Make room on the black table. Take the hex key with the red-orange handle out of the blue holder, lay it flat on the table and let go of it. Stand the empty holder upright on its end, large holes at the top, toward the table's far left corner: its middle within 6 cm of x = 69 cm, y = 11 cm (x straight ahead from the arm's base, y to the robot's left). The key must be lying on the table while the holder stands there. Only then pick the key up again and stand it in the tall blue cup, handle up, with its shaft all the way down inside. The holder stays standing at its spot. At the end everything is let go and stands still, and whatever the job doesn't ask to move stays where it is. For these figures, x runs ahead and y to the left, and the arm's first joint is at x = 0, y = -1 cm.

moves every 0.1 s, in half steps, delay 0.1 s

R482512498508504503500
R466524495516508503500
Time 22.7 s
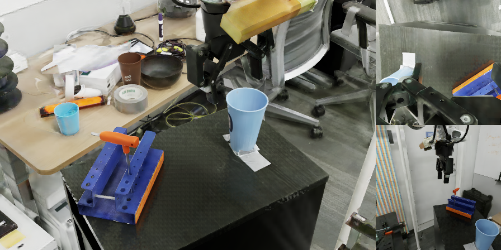C538 R521607407515599499420512441088e602499342

R441538492530514506483
R427550490538518507483
R438544489533514507486
R436546488535516508467
R432548493539520509471
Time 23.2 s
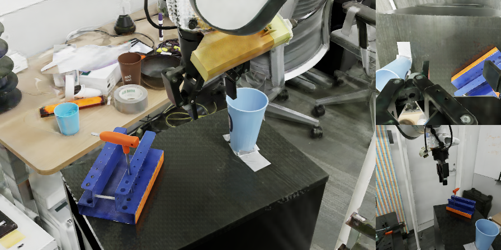C538 R511613405513598513416518449070e599500343

R448536499531516509474
R441540494533516509484
R436542495537518511494
R427544496544522513500
R420548491546524514500
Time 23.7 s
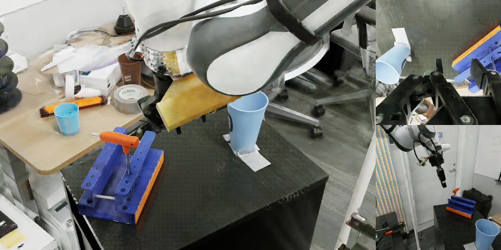C538 R502620404511593534410524463042e592501346

R416548492545524516500
R415546494545524516500
R423542496547526512500
R424538499547526512500
R426534500547526512500
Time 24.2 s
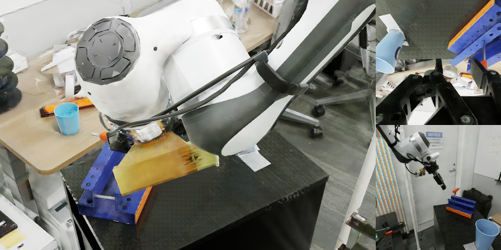C538 R490629402510581558405525482042e579505353

R428532500549526513500
R434530502549526513500
R436530501550526513500
R440528502551526511500
R441526505551524511500
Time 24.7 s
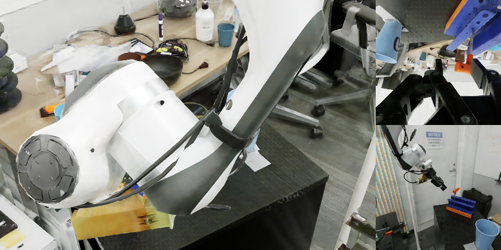C538 R480634400515562577402520503042e561515357

R453518507539518509500
R457516508537518509500
R463510510537518509500
R467504510535516510500
R468506506533514509500
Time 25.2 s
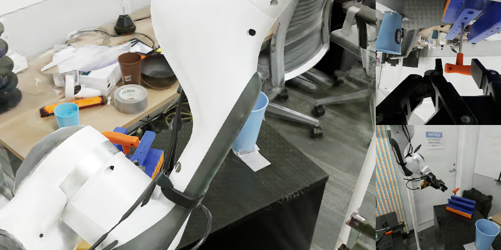C538 R474639400522544587402513518042e546527356

R471504505533514507500
R471502505533514507500
R473500503530512506500
R473500503530512506500
R476500502530512506500
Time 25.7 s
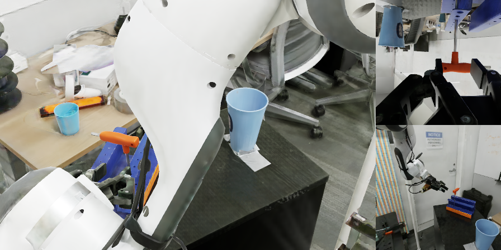C538 R471641399527531591404506527042e538537353

R480496504523508506500
R484494503518506504500
R488490504512502502500
R490486505510502501500
R492484506508500501500
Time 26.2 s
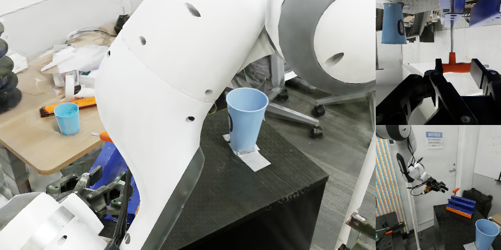C538 R469642399531524592405502531042e534544350

R494484504508500501500
R495490502506500500500
R497494501
hold
hold
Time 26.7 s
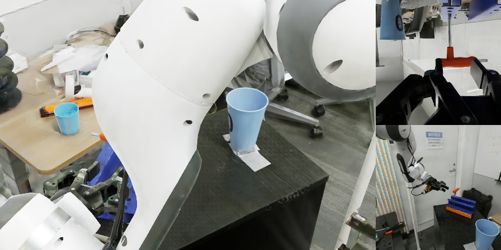C538 R468640400531521593405501531042e533545350

hold
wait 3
R508506526501500503500
R515510550
R515510550
R519516555499500502500
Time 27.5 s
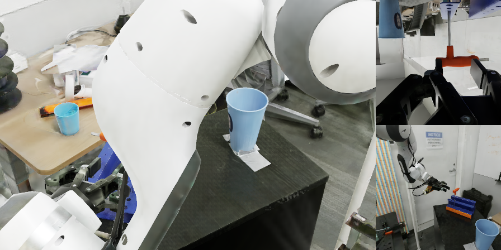C538 R469640403531519593405499532042e533545350

R518520553
R517522548
R515522543
R512520534495498502500
R510518527495496502500
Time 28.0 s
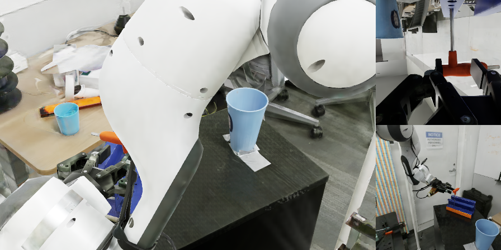C538 R471641412533517593406499534042e533546353

R509516522495496502500
R508518520493496502500
R510518520493496502500
R509518522493496502500
R509516522493496502500
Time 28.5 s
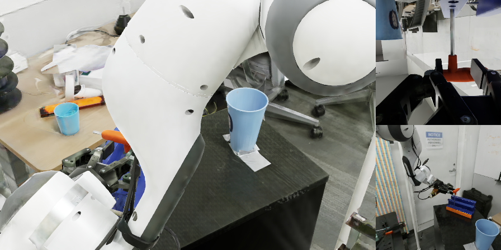C538 R472642415533516593406498534042e533546354

R508514520493496502500
R507512515493496502500
R507510511493496502500
R506510506493496502500
R504510506493496502500
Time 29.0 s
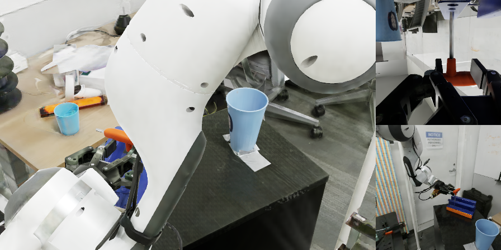C538 R473643417533517593406499534042e533546355

R504510506493496502500
R505506504495498502500
R506500502
R504496499
R501494496
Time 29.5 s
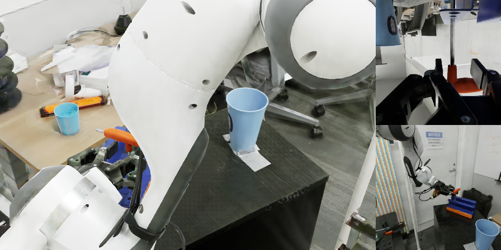C538 R473645418532519593406499533042e534545356

R501496496
hold
hold
R499504497
hold
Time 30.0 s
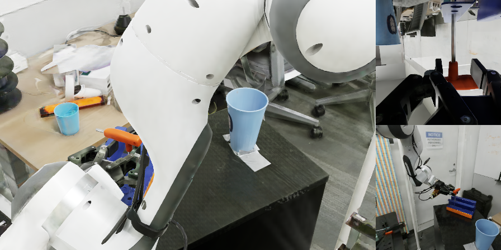C538 R474644418531519593405498532042e535544356

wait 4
R500502500500500500460
R500502500500500500460
R500502500500500500461
R500502500501500498471
R500502500501500498481
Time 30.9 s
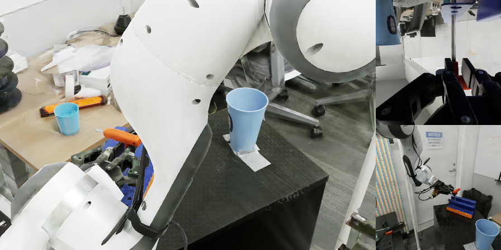C538 R474644418531520593405498532016e535544356

R500502500501500498488
R500502500501500498488
R500502500501500498488
hold
hold
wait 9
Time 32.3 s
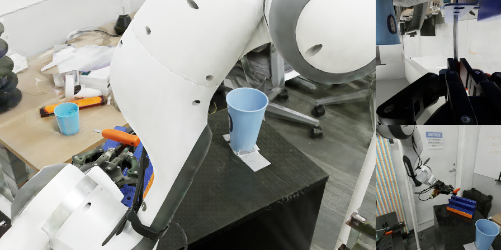C538 R474644418531519593405499532012e535544356

hold
R500488500
R500474500
R500458500
R502444501
R502424501
R504410499
R510388497
R514372496
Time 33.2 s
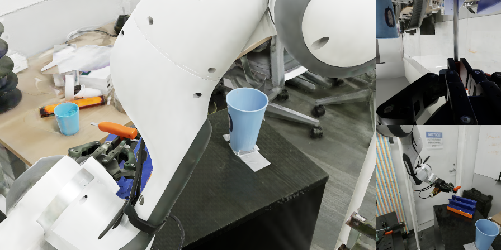C538 R472638418531518593405499532012e536541356

R519374494
R523384493
R526416492
R528446493
R528466493
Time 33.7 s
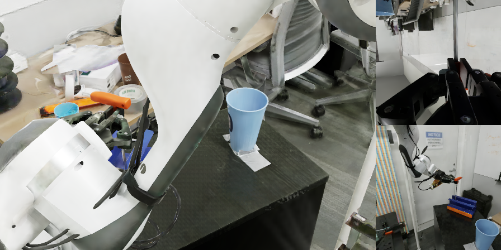C538 R471622419530518594405499531012e541533354

R527478495
R520480496
R512482496
R505488498
R501494498
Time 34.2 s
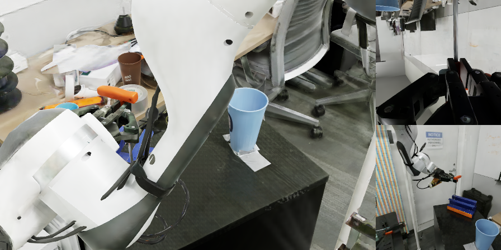C538 R475619418532519593405499532012e544529354

hold
R495506502
R495508502
R493508502
R501506504490500505490
R506504506480502510490
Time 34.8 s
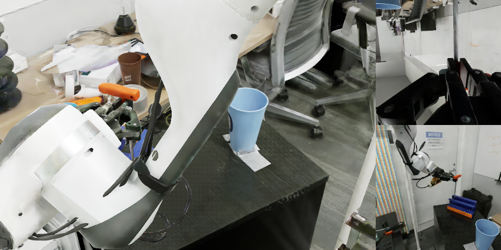C538 R475618418532519593405499532012e545528354

R518502510465502515490
R530494512457502519490
R542494514452502522490
R550496515450502523490
R557508513450502523490
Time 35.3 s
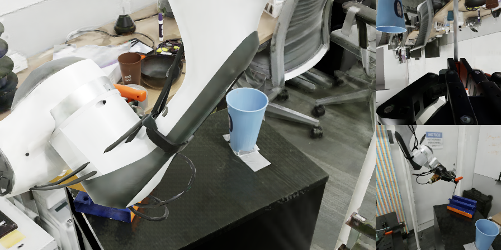C538 R478621420531542585407498535012e553521358

R559518512450502523490
R562530511450502523490
R562538511450502523490
R562546511450502523490
R562552511450502523490
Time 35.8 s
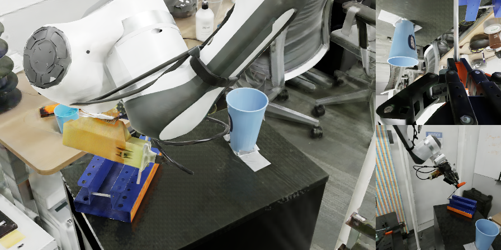C538 R487626423525572565408497539012e568511361

R560560510450502523490
R559568512450502523490
R555574513452504522490
R552578514454504522490
R537562509464502517490
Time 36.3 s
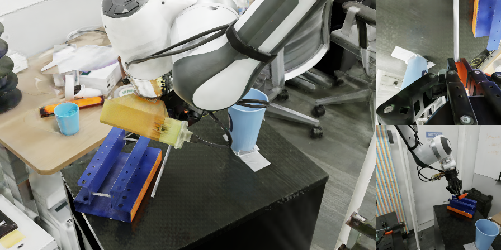C538 R498639426515592537409498542012e576508365

R531566509467502516490
R527576507465502515490
R520574505468502514490
R520586509467502516490
R518594510465502515490
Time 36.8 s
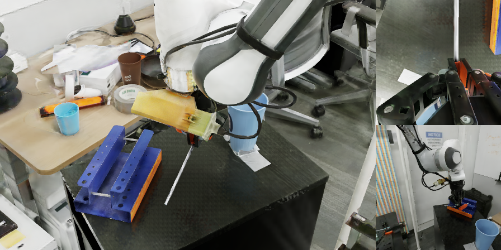C538 R506650428506599516410498544012e579510372

R514592507465502515490
R510594508468502514490
R504588508470502513490
R495580507475502512490
R489568507479502512490
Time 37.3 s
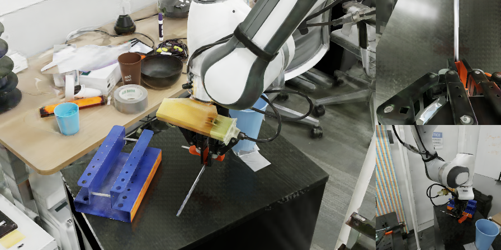C538 R512665429498600496411500545012e579516383

R485558507484502509490
R483550507489502507490
R482542504492502506490
R482534504492502504490
R484530503494502504490
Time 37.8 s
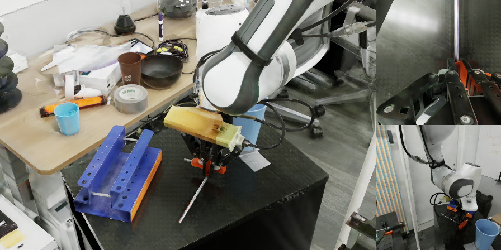C538 R513673429495599488411501546012e579521391

R485528506
R485530506
R486532504
R485528506
R487524506
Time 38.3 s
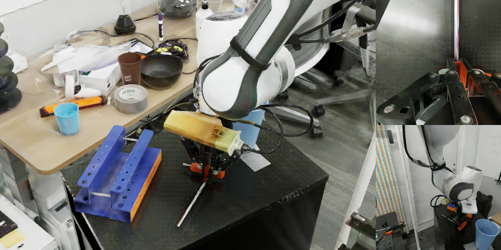C538 R512676429494599487411500546012e579524393

R489520507
R491516507
R491514507
R491514507
R493514508
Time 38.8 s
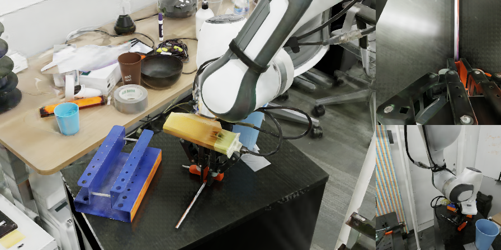C538 R511677429493599486411500546012e578525394

R496512505
R499508504
R500506500
R503506499
R503506499
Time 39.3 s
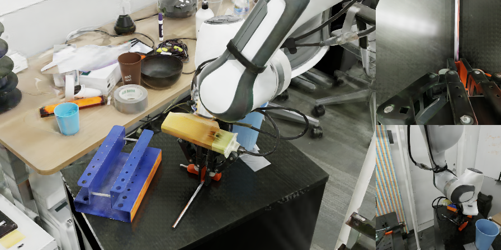C538 R510678430492599486411500546012e578526395

R503506499
R501502498500500500523
R500500500500500500523
R500500500500500500523
R498496499500500500514
R498494499
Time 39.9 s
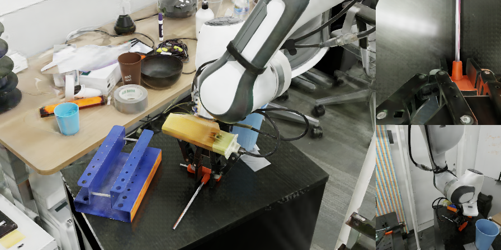C538 R511679430492599486411500546033e578526396

R498492499
R498490499
R498490499
R498492499
R501492498
R501492498
R503492499
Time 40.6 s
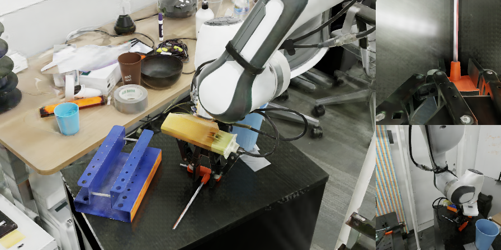C538 R510679430492599486411500546035e578527396

R503492499
R504494499
R505494498
R505496498
R506498496
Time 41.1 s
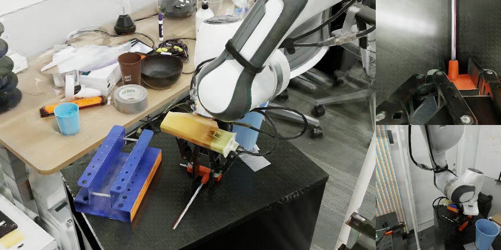C538 R510678430492599487411499546036e578526395

R506500494
R506500494
R504500495
hold
hold
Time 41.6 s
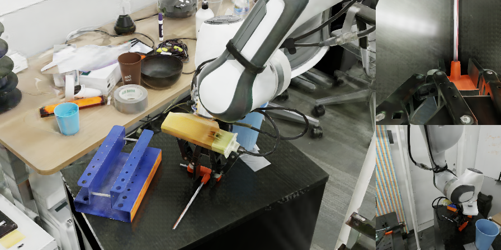C538 R510678430492599486411499546036e578525395

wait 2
R501480503
R502458505503500499500
R490428499513498494500
R475404491525494490500
R458394475538492483507
R448392467547492480507
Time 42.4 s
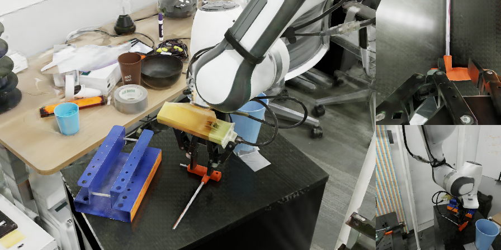C538 R508669430494600492410498544036e577521389

R440402460552494478511
R438416459554494479506
R437436463551496480505
R435454469551496482500
R447474488539498486500
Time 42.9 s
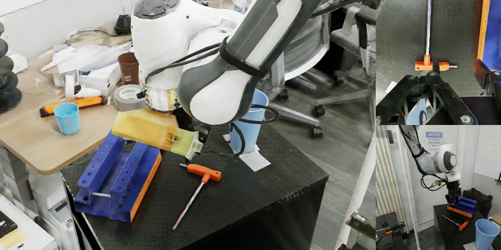C538 R495652420507597522407498537048e572512369

R439484492541496487500
R431490493545496486500
R439500500536496489500
R429512492537496490500
R428518494538494488500
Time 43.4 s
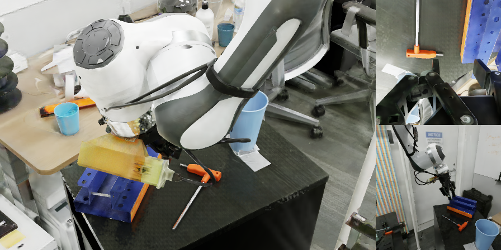C538 R487646414514589544406499533049e566512362

R434522500536496489500
R433526498535496491500
R438528502532496492500
R443528506530496493500
R449528508525496494500
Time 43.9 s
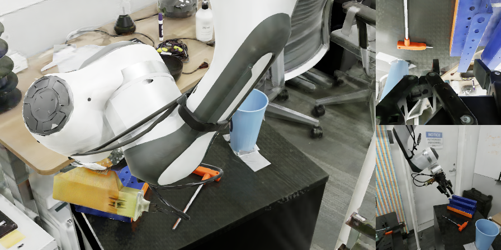C538 R479646410519578560405500530049e557517358

R452528509523496495500
R462526512518496498500
R464526513518496498500
R464524511520496498500
R463524510520496498500
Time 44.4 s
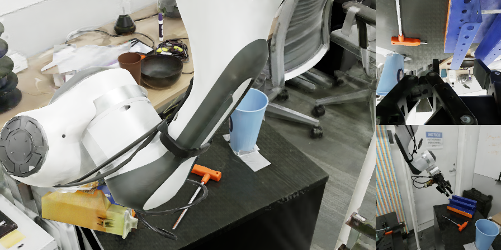C538 R475647408521571567404502528049e552522356

R464526506520496498500
R467526510515496499500
R473524512512498502500
R476522515509498503500
R478520516508498503500
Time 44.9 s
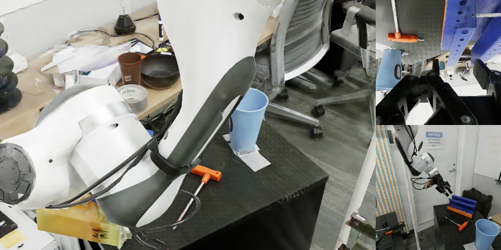C538 R473648407522566572404502527049e548524354

R478518516508498503500
R478518514508498503500
R483520511506498502500
R489516507
R492510504
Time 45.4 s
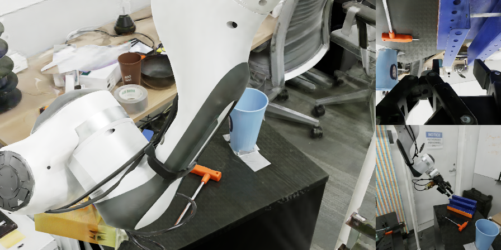C538 R471649409521565574404500527049e547526355

hold
R500496500
R503494499
R505494498
R505494498
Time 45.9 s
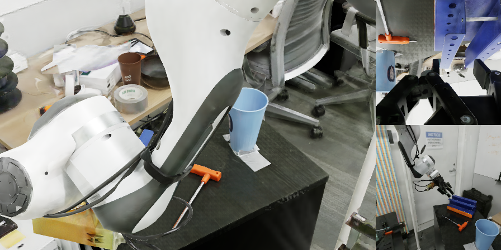C538 R470651410520564574404500526049e545528355

R505496498
R505496498
R505496498
R505496498
R505496498
R505496498
R505498498
R505500498
R503500497
hold
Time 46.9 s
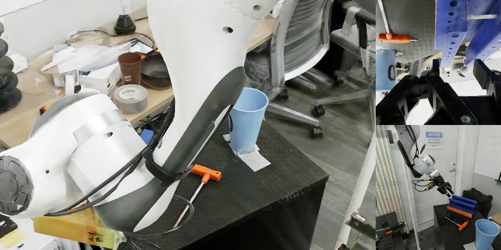C538 R470650409520564574404500526049e546527355

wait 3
R502520518
R506536536
R506536536
R503546546
R497552546
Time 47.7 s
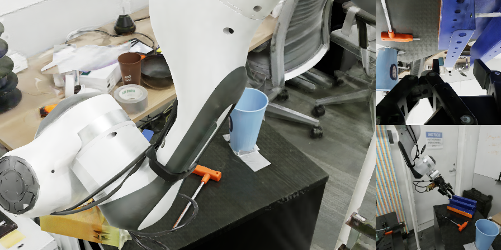C538 R472651412522563574404501527049e546528356

R496554543
R493552540
R489544532
R486538527
R483534526500498506500
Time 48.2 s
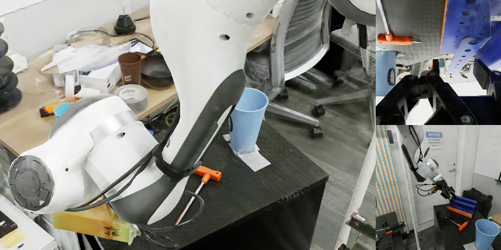C538 R475656417522563574404503527049e544530358

R483534526500498506500
R483536526500498506500
R484536528
R483536526498500506500
R481532523498500506500
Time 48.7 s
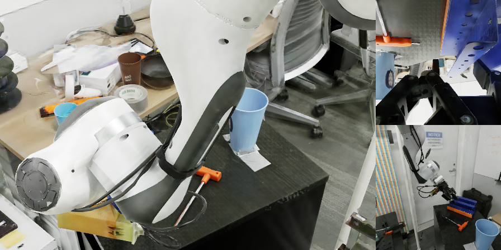C538 R476659420522563575404502527049e544531359

R479528518498500506500
R480524516498498506500
R478524514498498506500
R478522514498498506500
R480522514
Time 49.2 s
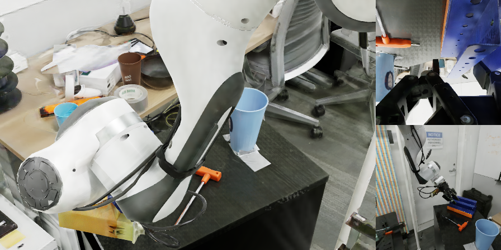C538 R475660421522563574404502527049e543532359

R483520513
R489516509
R492510504
R496502501
hold
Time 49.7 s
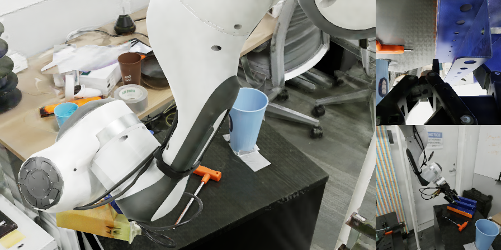C538 R473663423520564574404500526049e542534361

R501494498
R503496497
R503496497
R503496497
R503496497500500500460
R503496497500500500460
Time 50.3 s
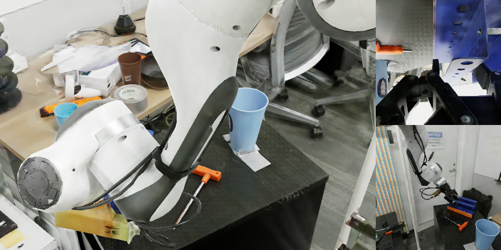C538 R473663423520564574404500526047e542534361

R503496497500500500460
R503496497500500500464
R503496497500500500473
R503496497500500500473
R503496497500500500473
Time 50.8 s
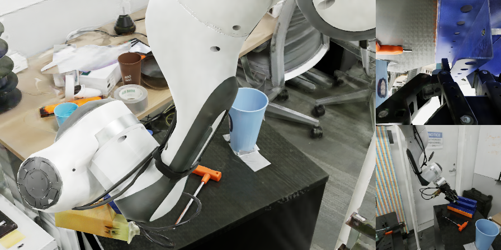C538 R473663423520564574403500526027e542534361

R503496497
R503496497
R503496497
R503496497
R503496499
hold
R499496502
R499496502
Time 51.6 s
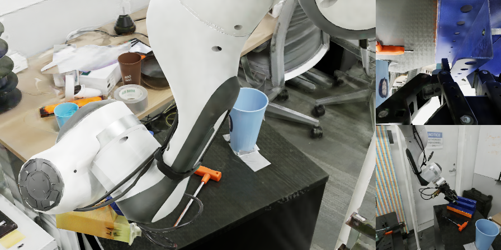C538 R473663422520564574403500526027e542533361

R499496504
R499496504
R499496504
R499496504
R497476501496502501490
R496456501490504503490
R491436497476506509490
R490422492462508512490
R488422487452510515490
R488424487450510516490
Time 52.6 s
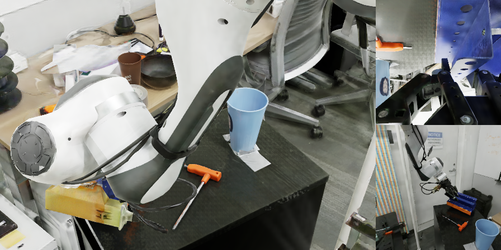C538 R471655422519572566405497530027e547529362

R485436482448510516490
R480450478448508516490
R477464475447508518490
R472472476447508520490
R469480479447508520490
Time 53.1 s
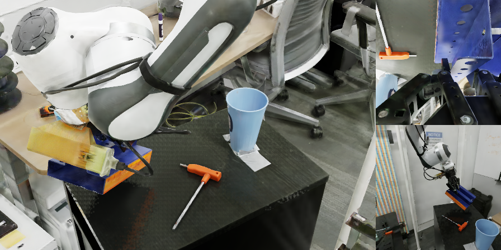C538 R469643419514591540408497539027e557521367

R466486482447508520490
R466492488449508520490
R465498492452508522490
R474510508457504521490
R481520519461500520490
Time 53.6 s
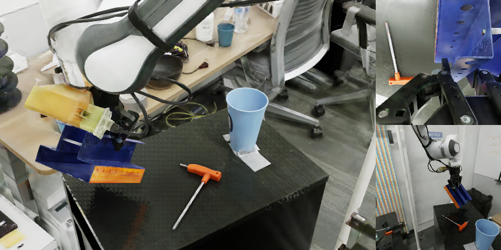C538 R467641416506599510411501546027e562519373

R484528528463498521490
R485534531466498520490
R486532529467498520490
R483528526467498520490
R480522527467498520490
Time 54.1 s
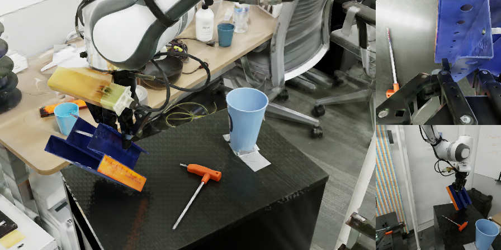C538 R470645421498600492412502547027e566521380

R479518531467500522490
R481514536464500524490
R484514539460500524490
R489516538455498525490
R493518540454498524490
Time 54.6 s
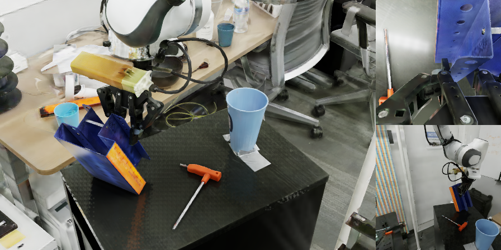C538 R472647427488596476412501547027e569525389

R486516527464498519490
R485518524464500519490
R483518519466500518490
R481518512469498517490
R483518513471498515490
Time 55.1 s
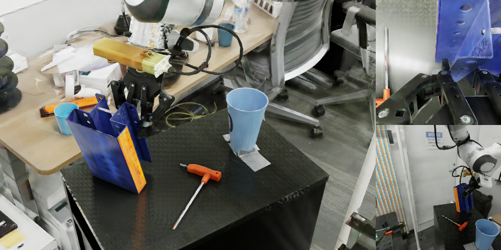C538 R475648433480589460412501547027e573531397

R481518512471500515490
R483518511471500515490
R481516506476500513490
R482516509476500513490
R484516509476500515490
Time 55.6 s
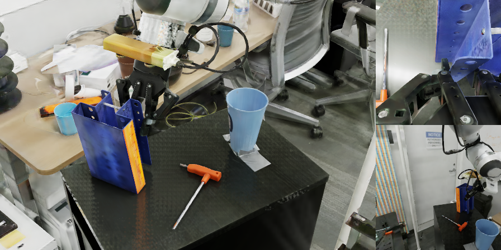C538 R476650436476584452411501546027e575536402

R484516509476500515490
R485514507478500514490
R482512502482500511490
R481510500484500509490
R482510498487500508490
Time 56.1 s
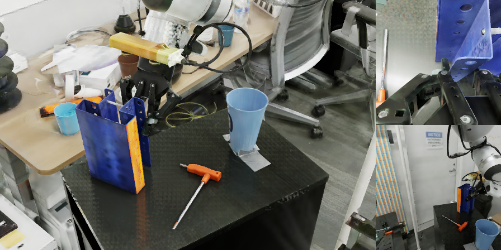C538 R476651437474581447411501546027e576539405

R482508498487500508490
R484508499489500507490
R489506502492502506490
R492504504
R497504503
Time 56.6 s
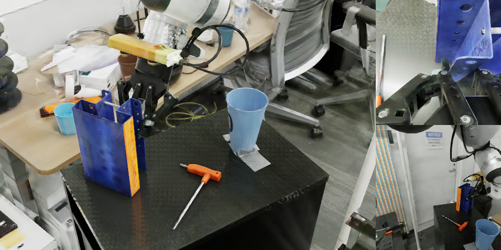C538 R474651436472577443411501546027e575542407

R497504501
R499504502
R501504503
R501504503
R501504503502500501522
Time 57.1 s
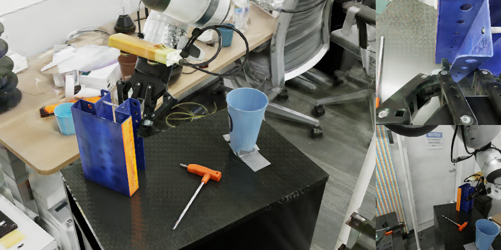C538 R474651437471576442411501546027e575543408

R501504503502500501522
R501504503502500501522
R501502503503500499514
R499498504503502499505
R499496504
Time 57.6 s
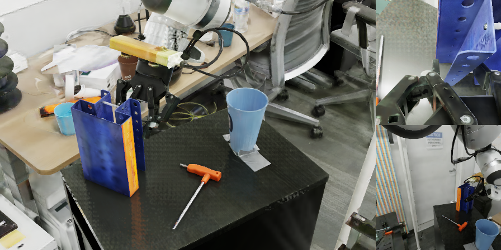C538 R474652436470576442411500546049e575544408

R499496502
R501496498
R503496499
R503496497
R503496497
R503496497
R503498497
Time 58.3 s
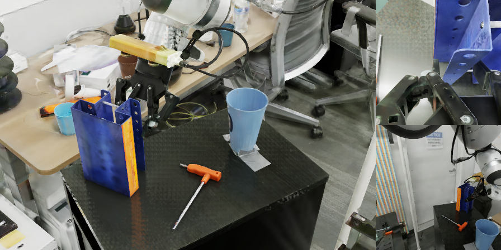C538 R474652437470576443411500546049e575544408

R503498497
R504500495
R504502495
R503502497
R503502499
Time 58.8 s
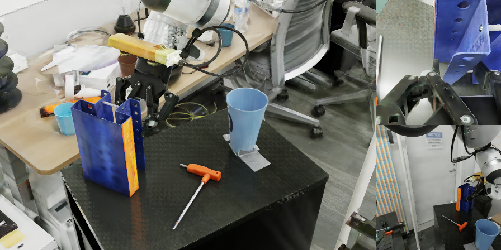C538 R474652437470576443411500546049e575543408

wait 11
R507486511
R513470524
R529458531503498499500
R543452536505498498500
R569466522509498493491
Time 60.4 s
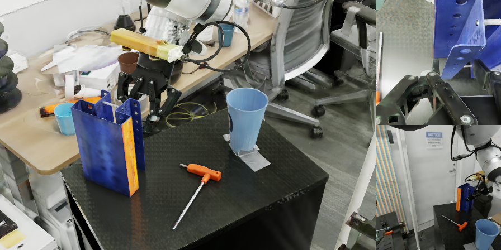C538 R475649440470578445412500547049e576541406

R593486507514498490491
R604504492517496489493
R607522480519496488500
R603534470520494490500
R601540465520494490500
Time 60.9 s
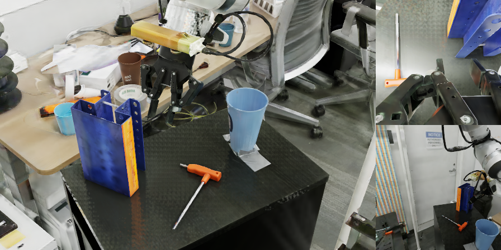C538 R489648443474584453413501549039e581532402

R596542461520494490500
R586538464520494492500
R575532467517494493500
R563526471515494494500
R550520477512492496500
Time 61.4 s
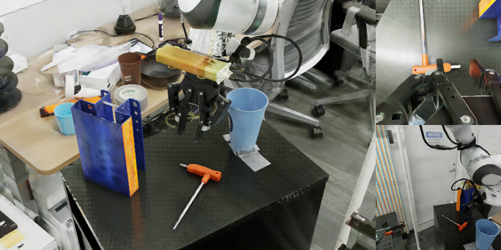C538 R503656438480591463413501550039e584523396

R540514482510492497500
R532512486510492497500
R525510488507492498500
R523510489507492498500
R518510489507492498500
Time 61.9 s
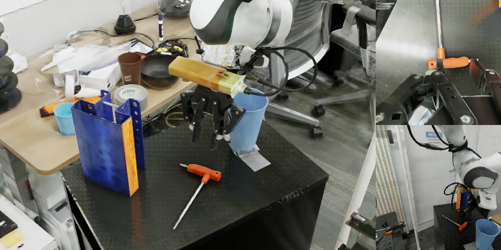C538 R510658436483593468414501550039e585520392

R518510491507492498500
R516508491505492498500
R509506493504494499500
R503504492503494499500
R498502493502494501500
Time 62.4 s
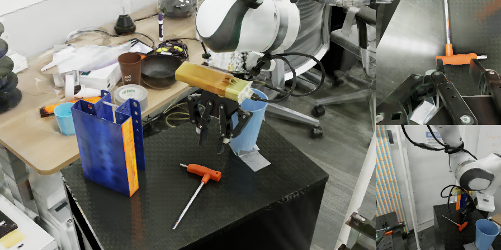C538 R513660435484594471413501550039e586519391

R496502494500494500500
R495502496500494500500
R495502496500494500500
R495502496500494500500
R495502496
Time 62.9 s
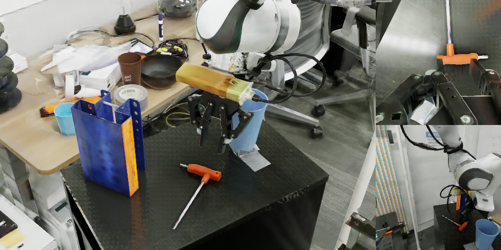C538 R514660435485595472413500549039e586518390

R497502497
hold
hold
hold
R493526491
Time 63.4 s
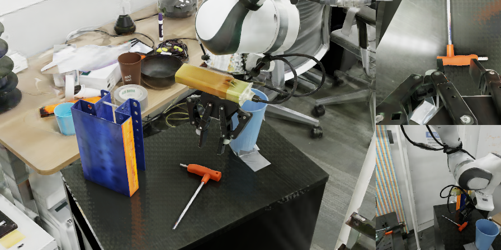C538 R513660434485595472412500548039e585518390

R488550485
R488550485
R484560486
R485560488502504501500
R486556491
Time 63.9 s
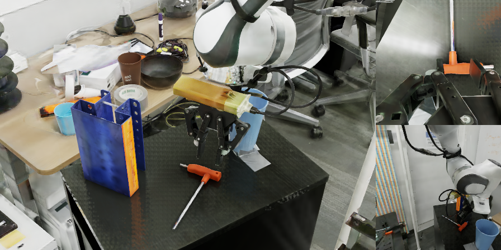C538 R512666432485594471411501547039e584521393

R489552494
R494540498
R496534501501506498500
R497528503501506498500
R494528504503506499500
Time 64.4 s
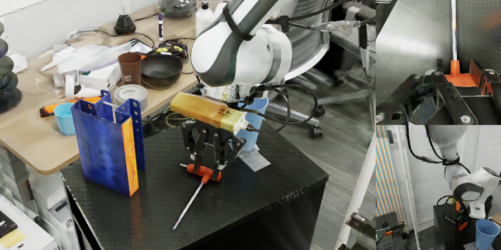C538 R511673429485594470411500546039e582525396

R494528504503506499500
R492528504503506499500
R495528502
R496522505
R495516507
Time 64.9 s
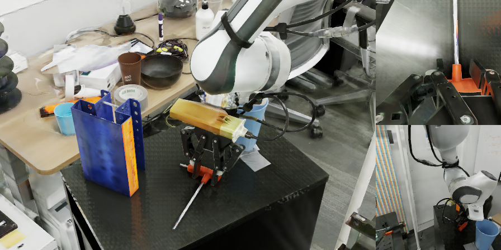C538 R510676428484594471412500547039e581527397

R497512509
R497510509
R497510509
R497510509
R497508508
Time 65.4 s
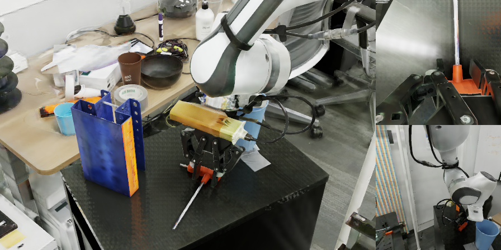C538 R510677428484594471412500547039e580527398

R496506505
R496504505
R497502503
hold
hold
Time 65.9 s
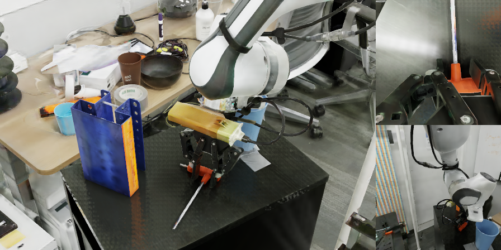C538 R510678429484595472413500549039e580528398

hold
hold
R503498499500500500460
R503498499500500500460
R503498499500500500464
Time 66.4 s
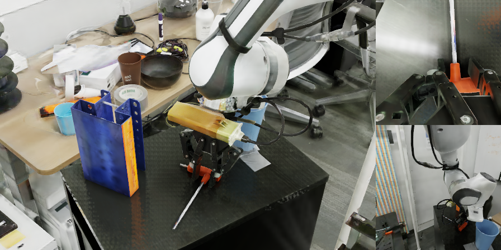C538 R510678429484595472413500549031e580528398

R503498499500500500474
R503498499500500500484
R501498498500500500488
R501498498500500500488
R501498498500500500488
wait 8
R502478501
R504456501503500499490
R511420512513498492490
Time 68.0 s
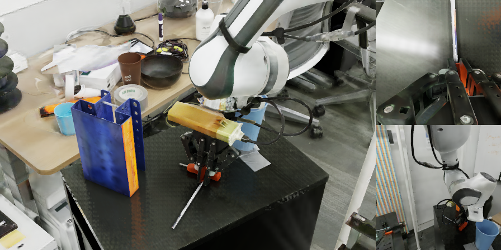C538 R510678430484595472413500549012e580527397

R519390517524498485490
R531364526536498476490
R543350528543498473490
R552346533547500470490
R560348536547500470490
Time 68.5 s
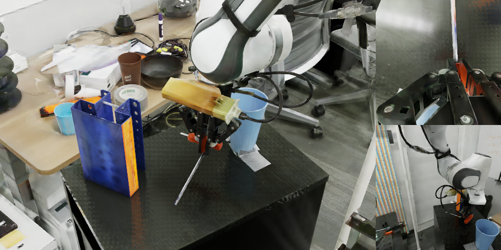C538 R511660436492599491412498548012e580516384

R564354541547502470490
R566362546547502470490
R566370548546502471490
R565378550546502471490
R563388551546502471490
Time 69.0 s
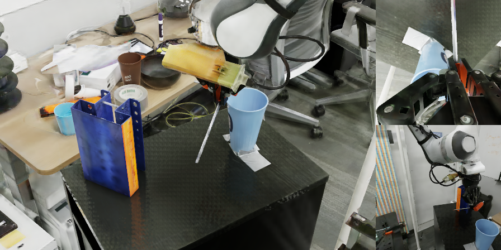C538 R519634446509597523412497547012e586505366

R560394553547502470490
R558406552547502470490
R556414553547502470490
R552428552547502470490
R551438549547502470490
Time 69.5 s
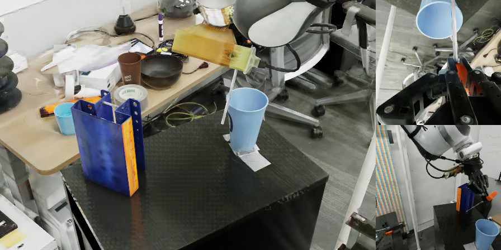C538 R528616457525582551411498546012e591502358

R546454545548502470490
R542468542548502470490
R530510529535502478490
R517552519522502484490
R509568511512502489490
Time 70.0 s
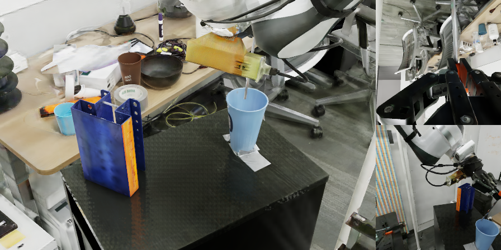C538 R535610464535561572411498545012e590502358

R503584510506502489490
R501590509503502491490
R499584510503502492490
R499586510503502492490
R495582513502502494490
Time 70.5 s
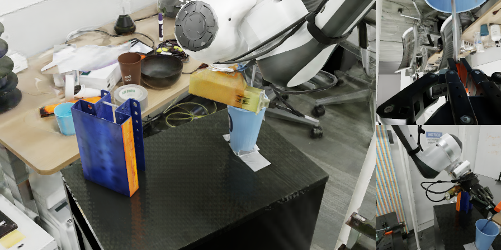C538 R537625464536558573411498545012e584506365

R495576515502502494490
R494560517502502494490
R493550519504502495490
R493542519504500495490
R496536518504500495490
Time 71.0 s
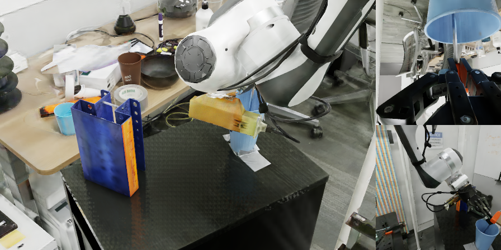C538 R537637463536558573411498546012e579510372

R496530518502500494490
R497526516502502494490
R496522518502502494490
R496522518504500495490
R497524516504500495490
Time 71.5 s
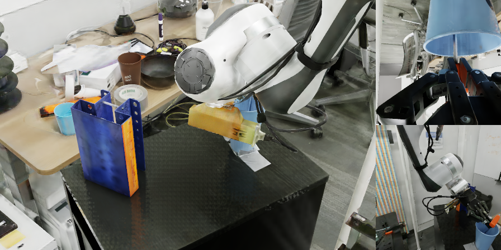C538 R536642464536558573411498546012e576512374

R499522516504500495490
R499516515502502494490
R497510516503502492490
R497506516503500492490
R497504514503500492490
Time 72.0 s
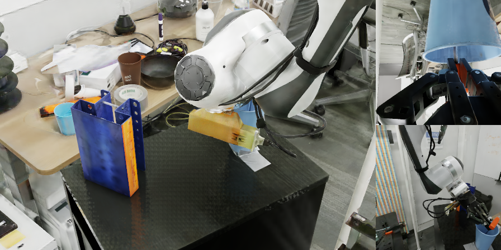C538 R536644464536558573411498546012e575513376

R499502515502502494490
R500502513502500494490
R499502510
R501502504
hold
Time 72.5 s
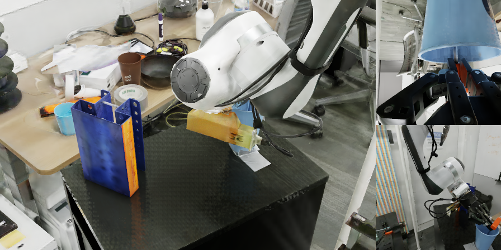C538 R536644466538556574411499546012e574515377

hold
hold
hold
R503502499498500499520
R503502499498500499520
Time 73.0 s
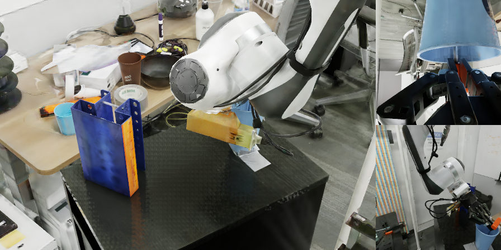C538 R536644466538556574411500546012e573515377

R501502498500500500520
R501500498499500502511
hold
hold
hold
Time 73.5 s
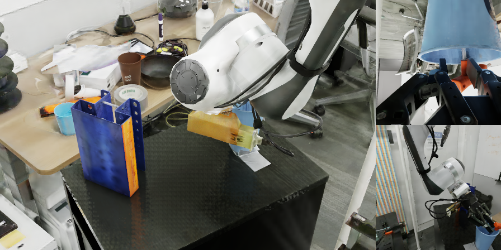C538 R536645466538556574411501546032e573515377

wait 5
R493488485
R485478471
R479464457499500502505
R476454441500502500505
R478434429499504497520
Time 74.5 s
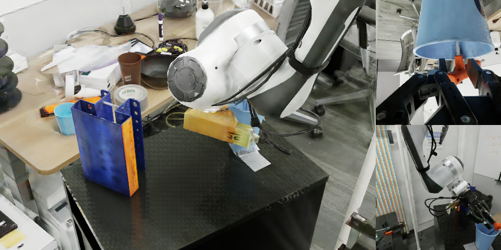C538 R533642464536556574411498545035e574514375

R481416426499504496516
R489418433500504494522
R499426442498502493512
R510452459498504493509
R518472472498504493500
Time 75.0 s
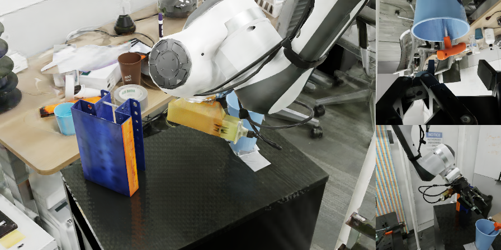C538 R527630455535557575410497544060e578508367

R520488479499504491500
R519496483499504491500
R516498484499504491500
R513498486498504493500
R509498486498504495500
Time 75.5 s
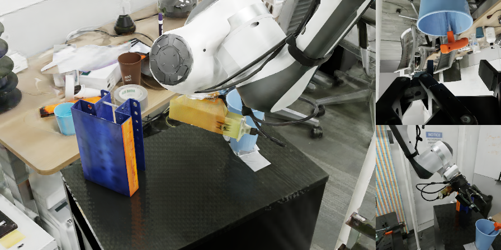C538 R528628453536556574411498545062e579507365

R506496489
R504496495
R503496499
hold
hold
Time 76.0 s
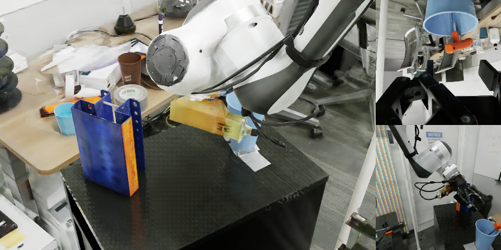C538 R529628452538556573411500546062e579507364

hold
hold
hold
hold
hold
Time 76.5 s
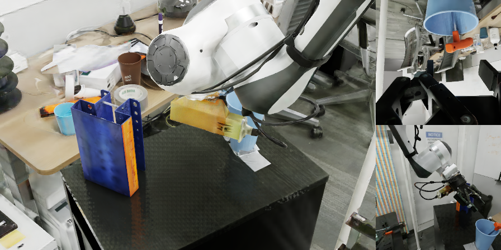C538 R529628452538556573411500546062e580507364

hold
hold
hold
hold
hold
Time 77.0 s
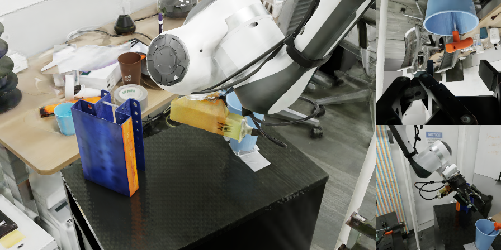C538 R529628452538556573411500546062e580507364

hold
hold
hold
hold
hold
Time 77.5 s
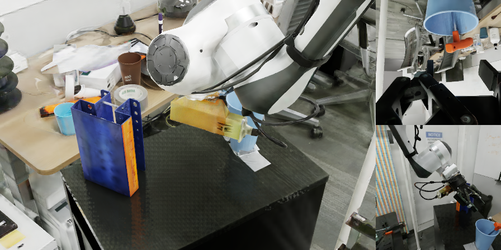C538 R529628452538556573411500546062e580507364

done
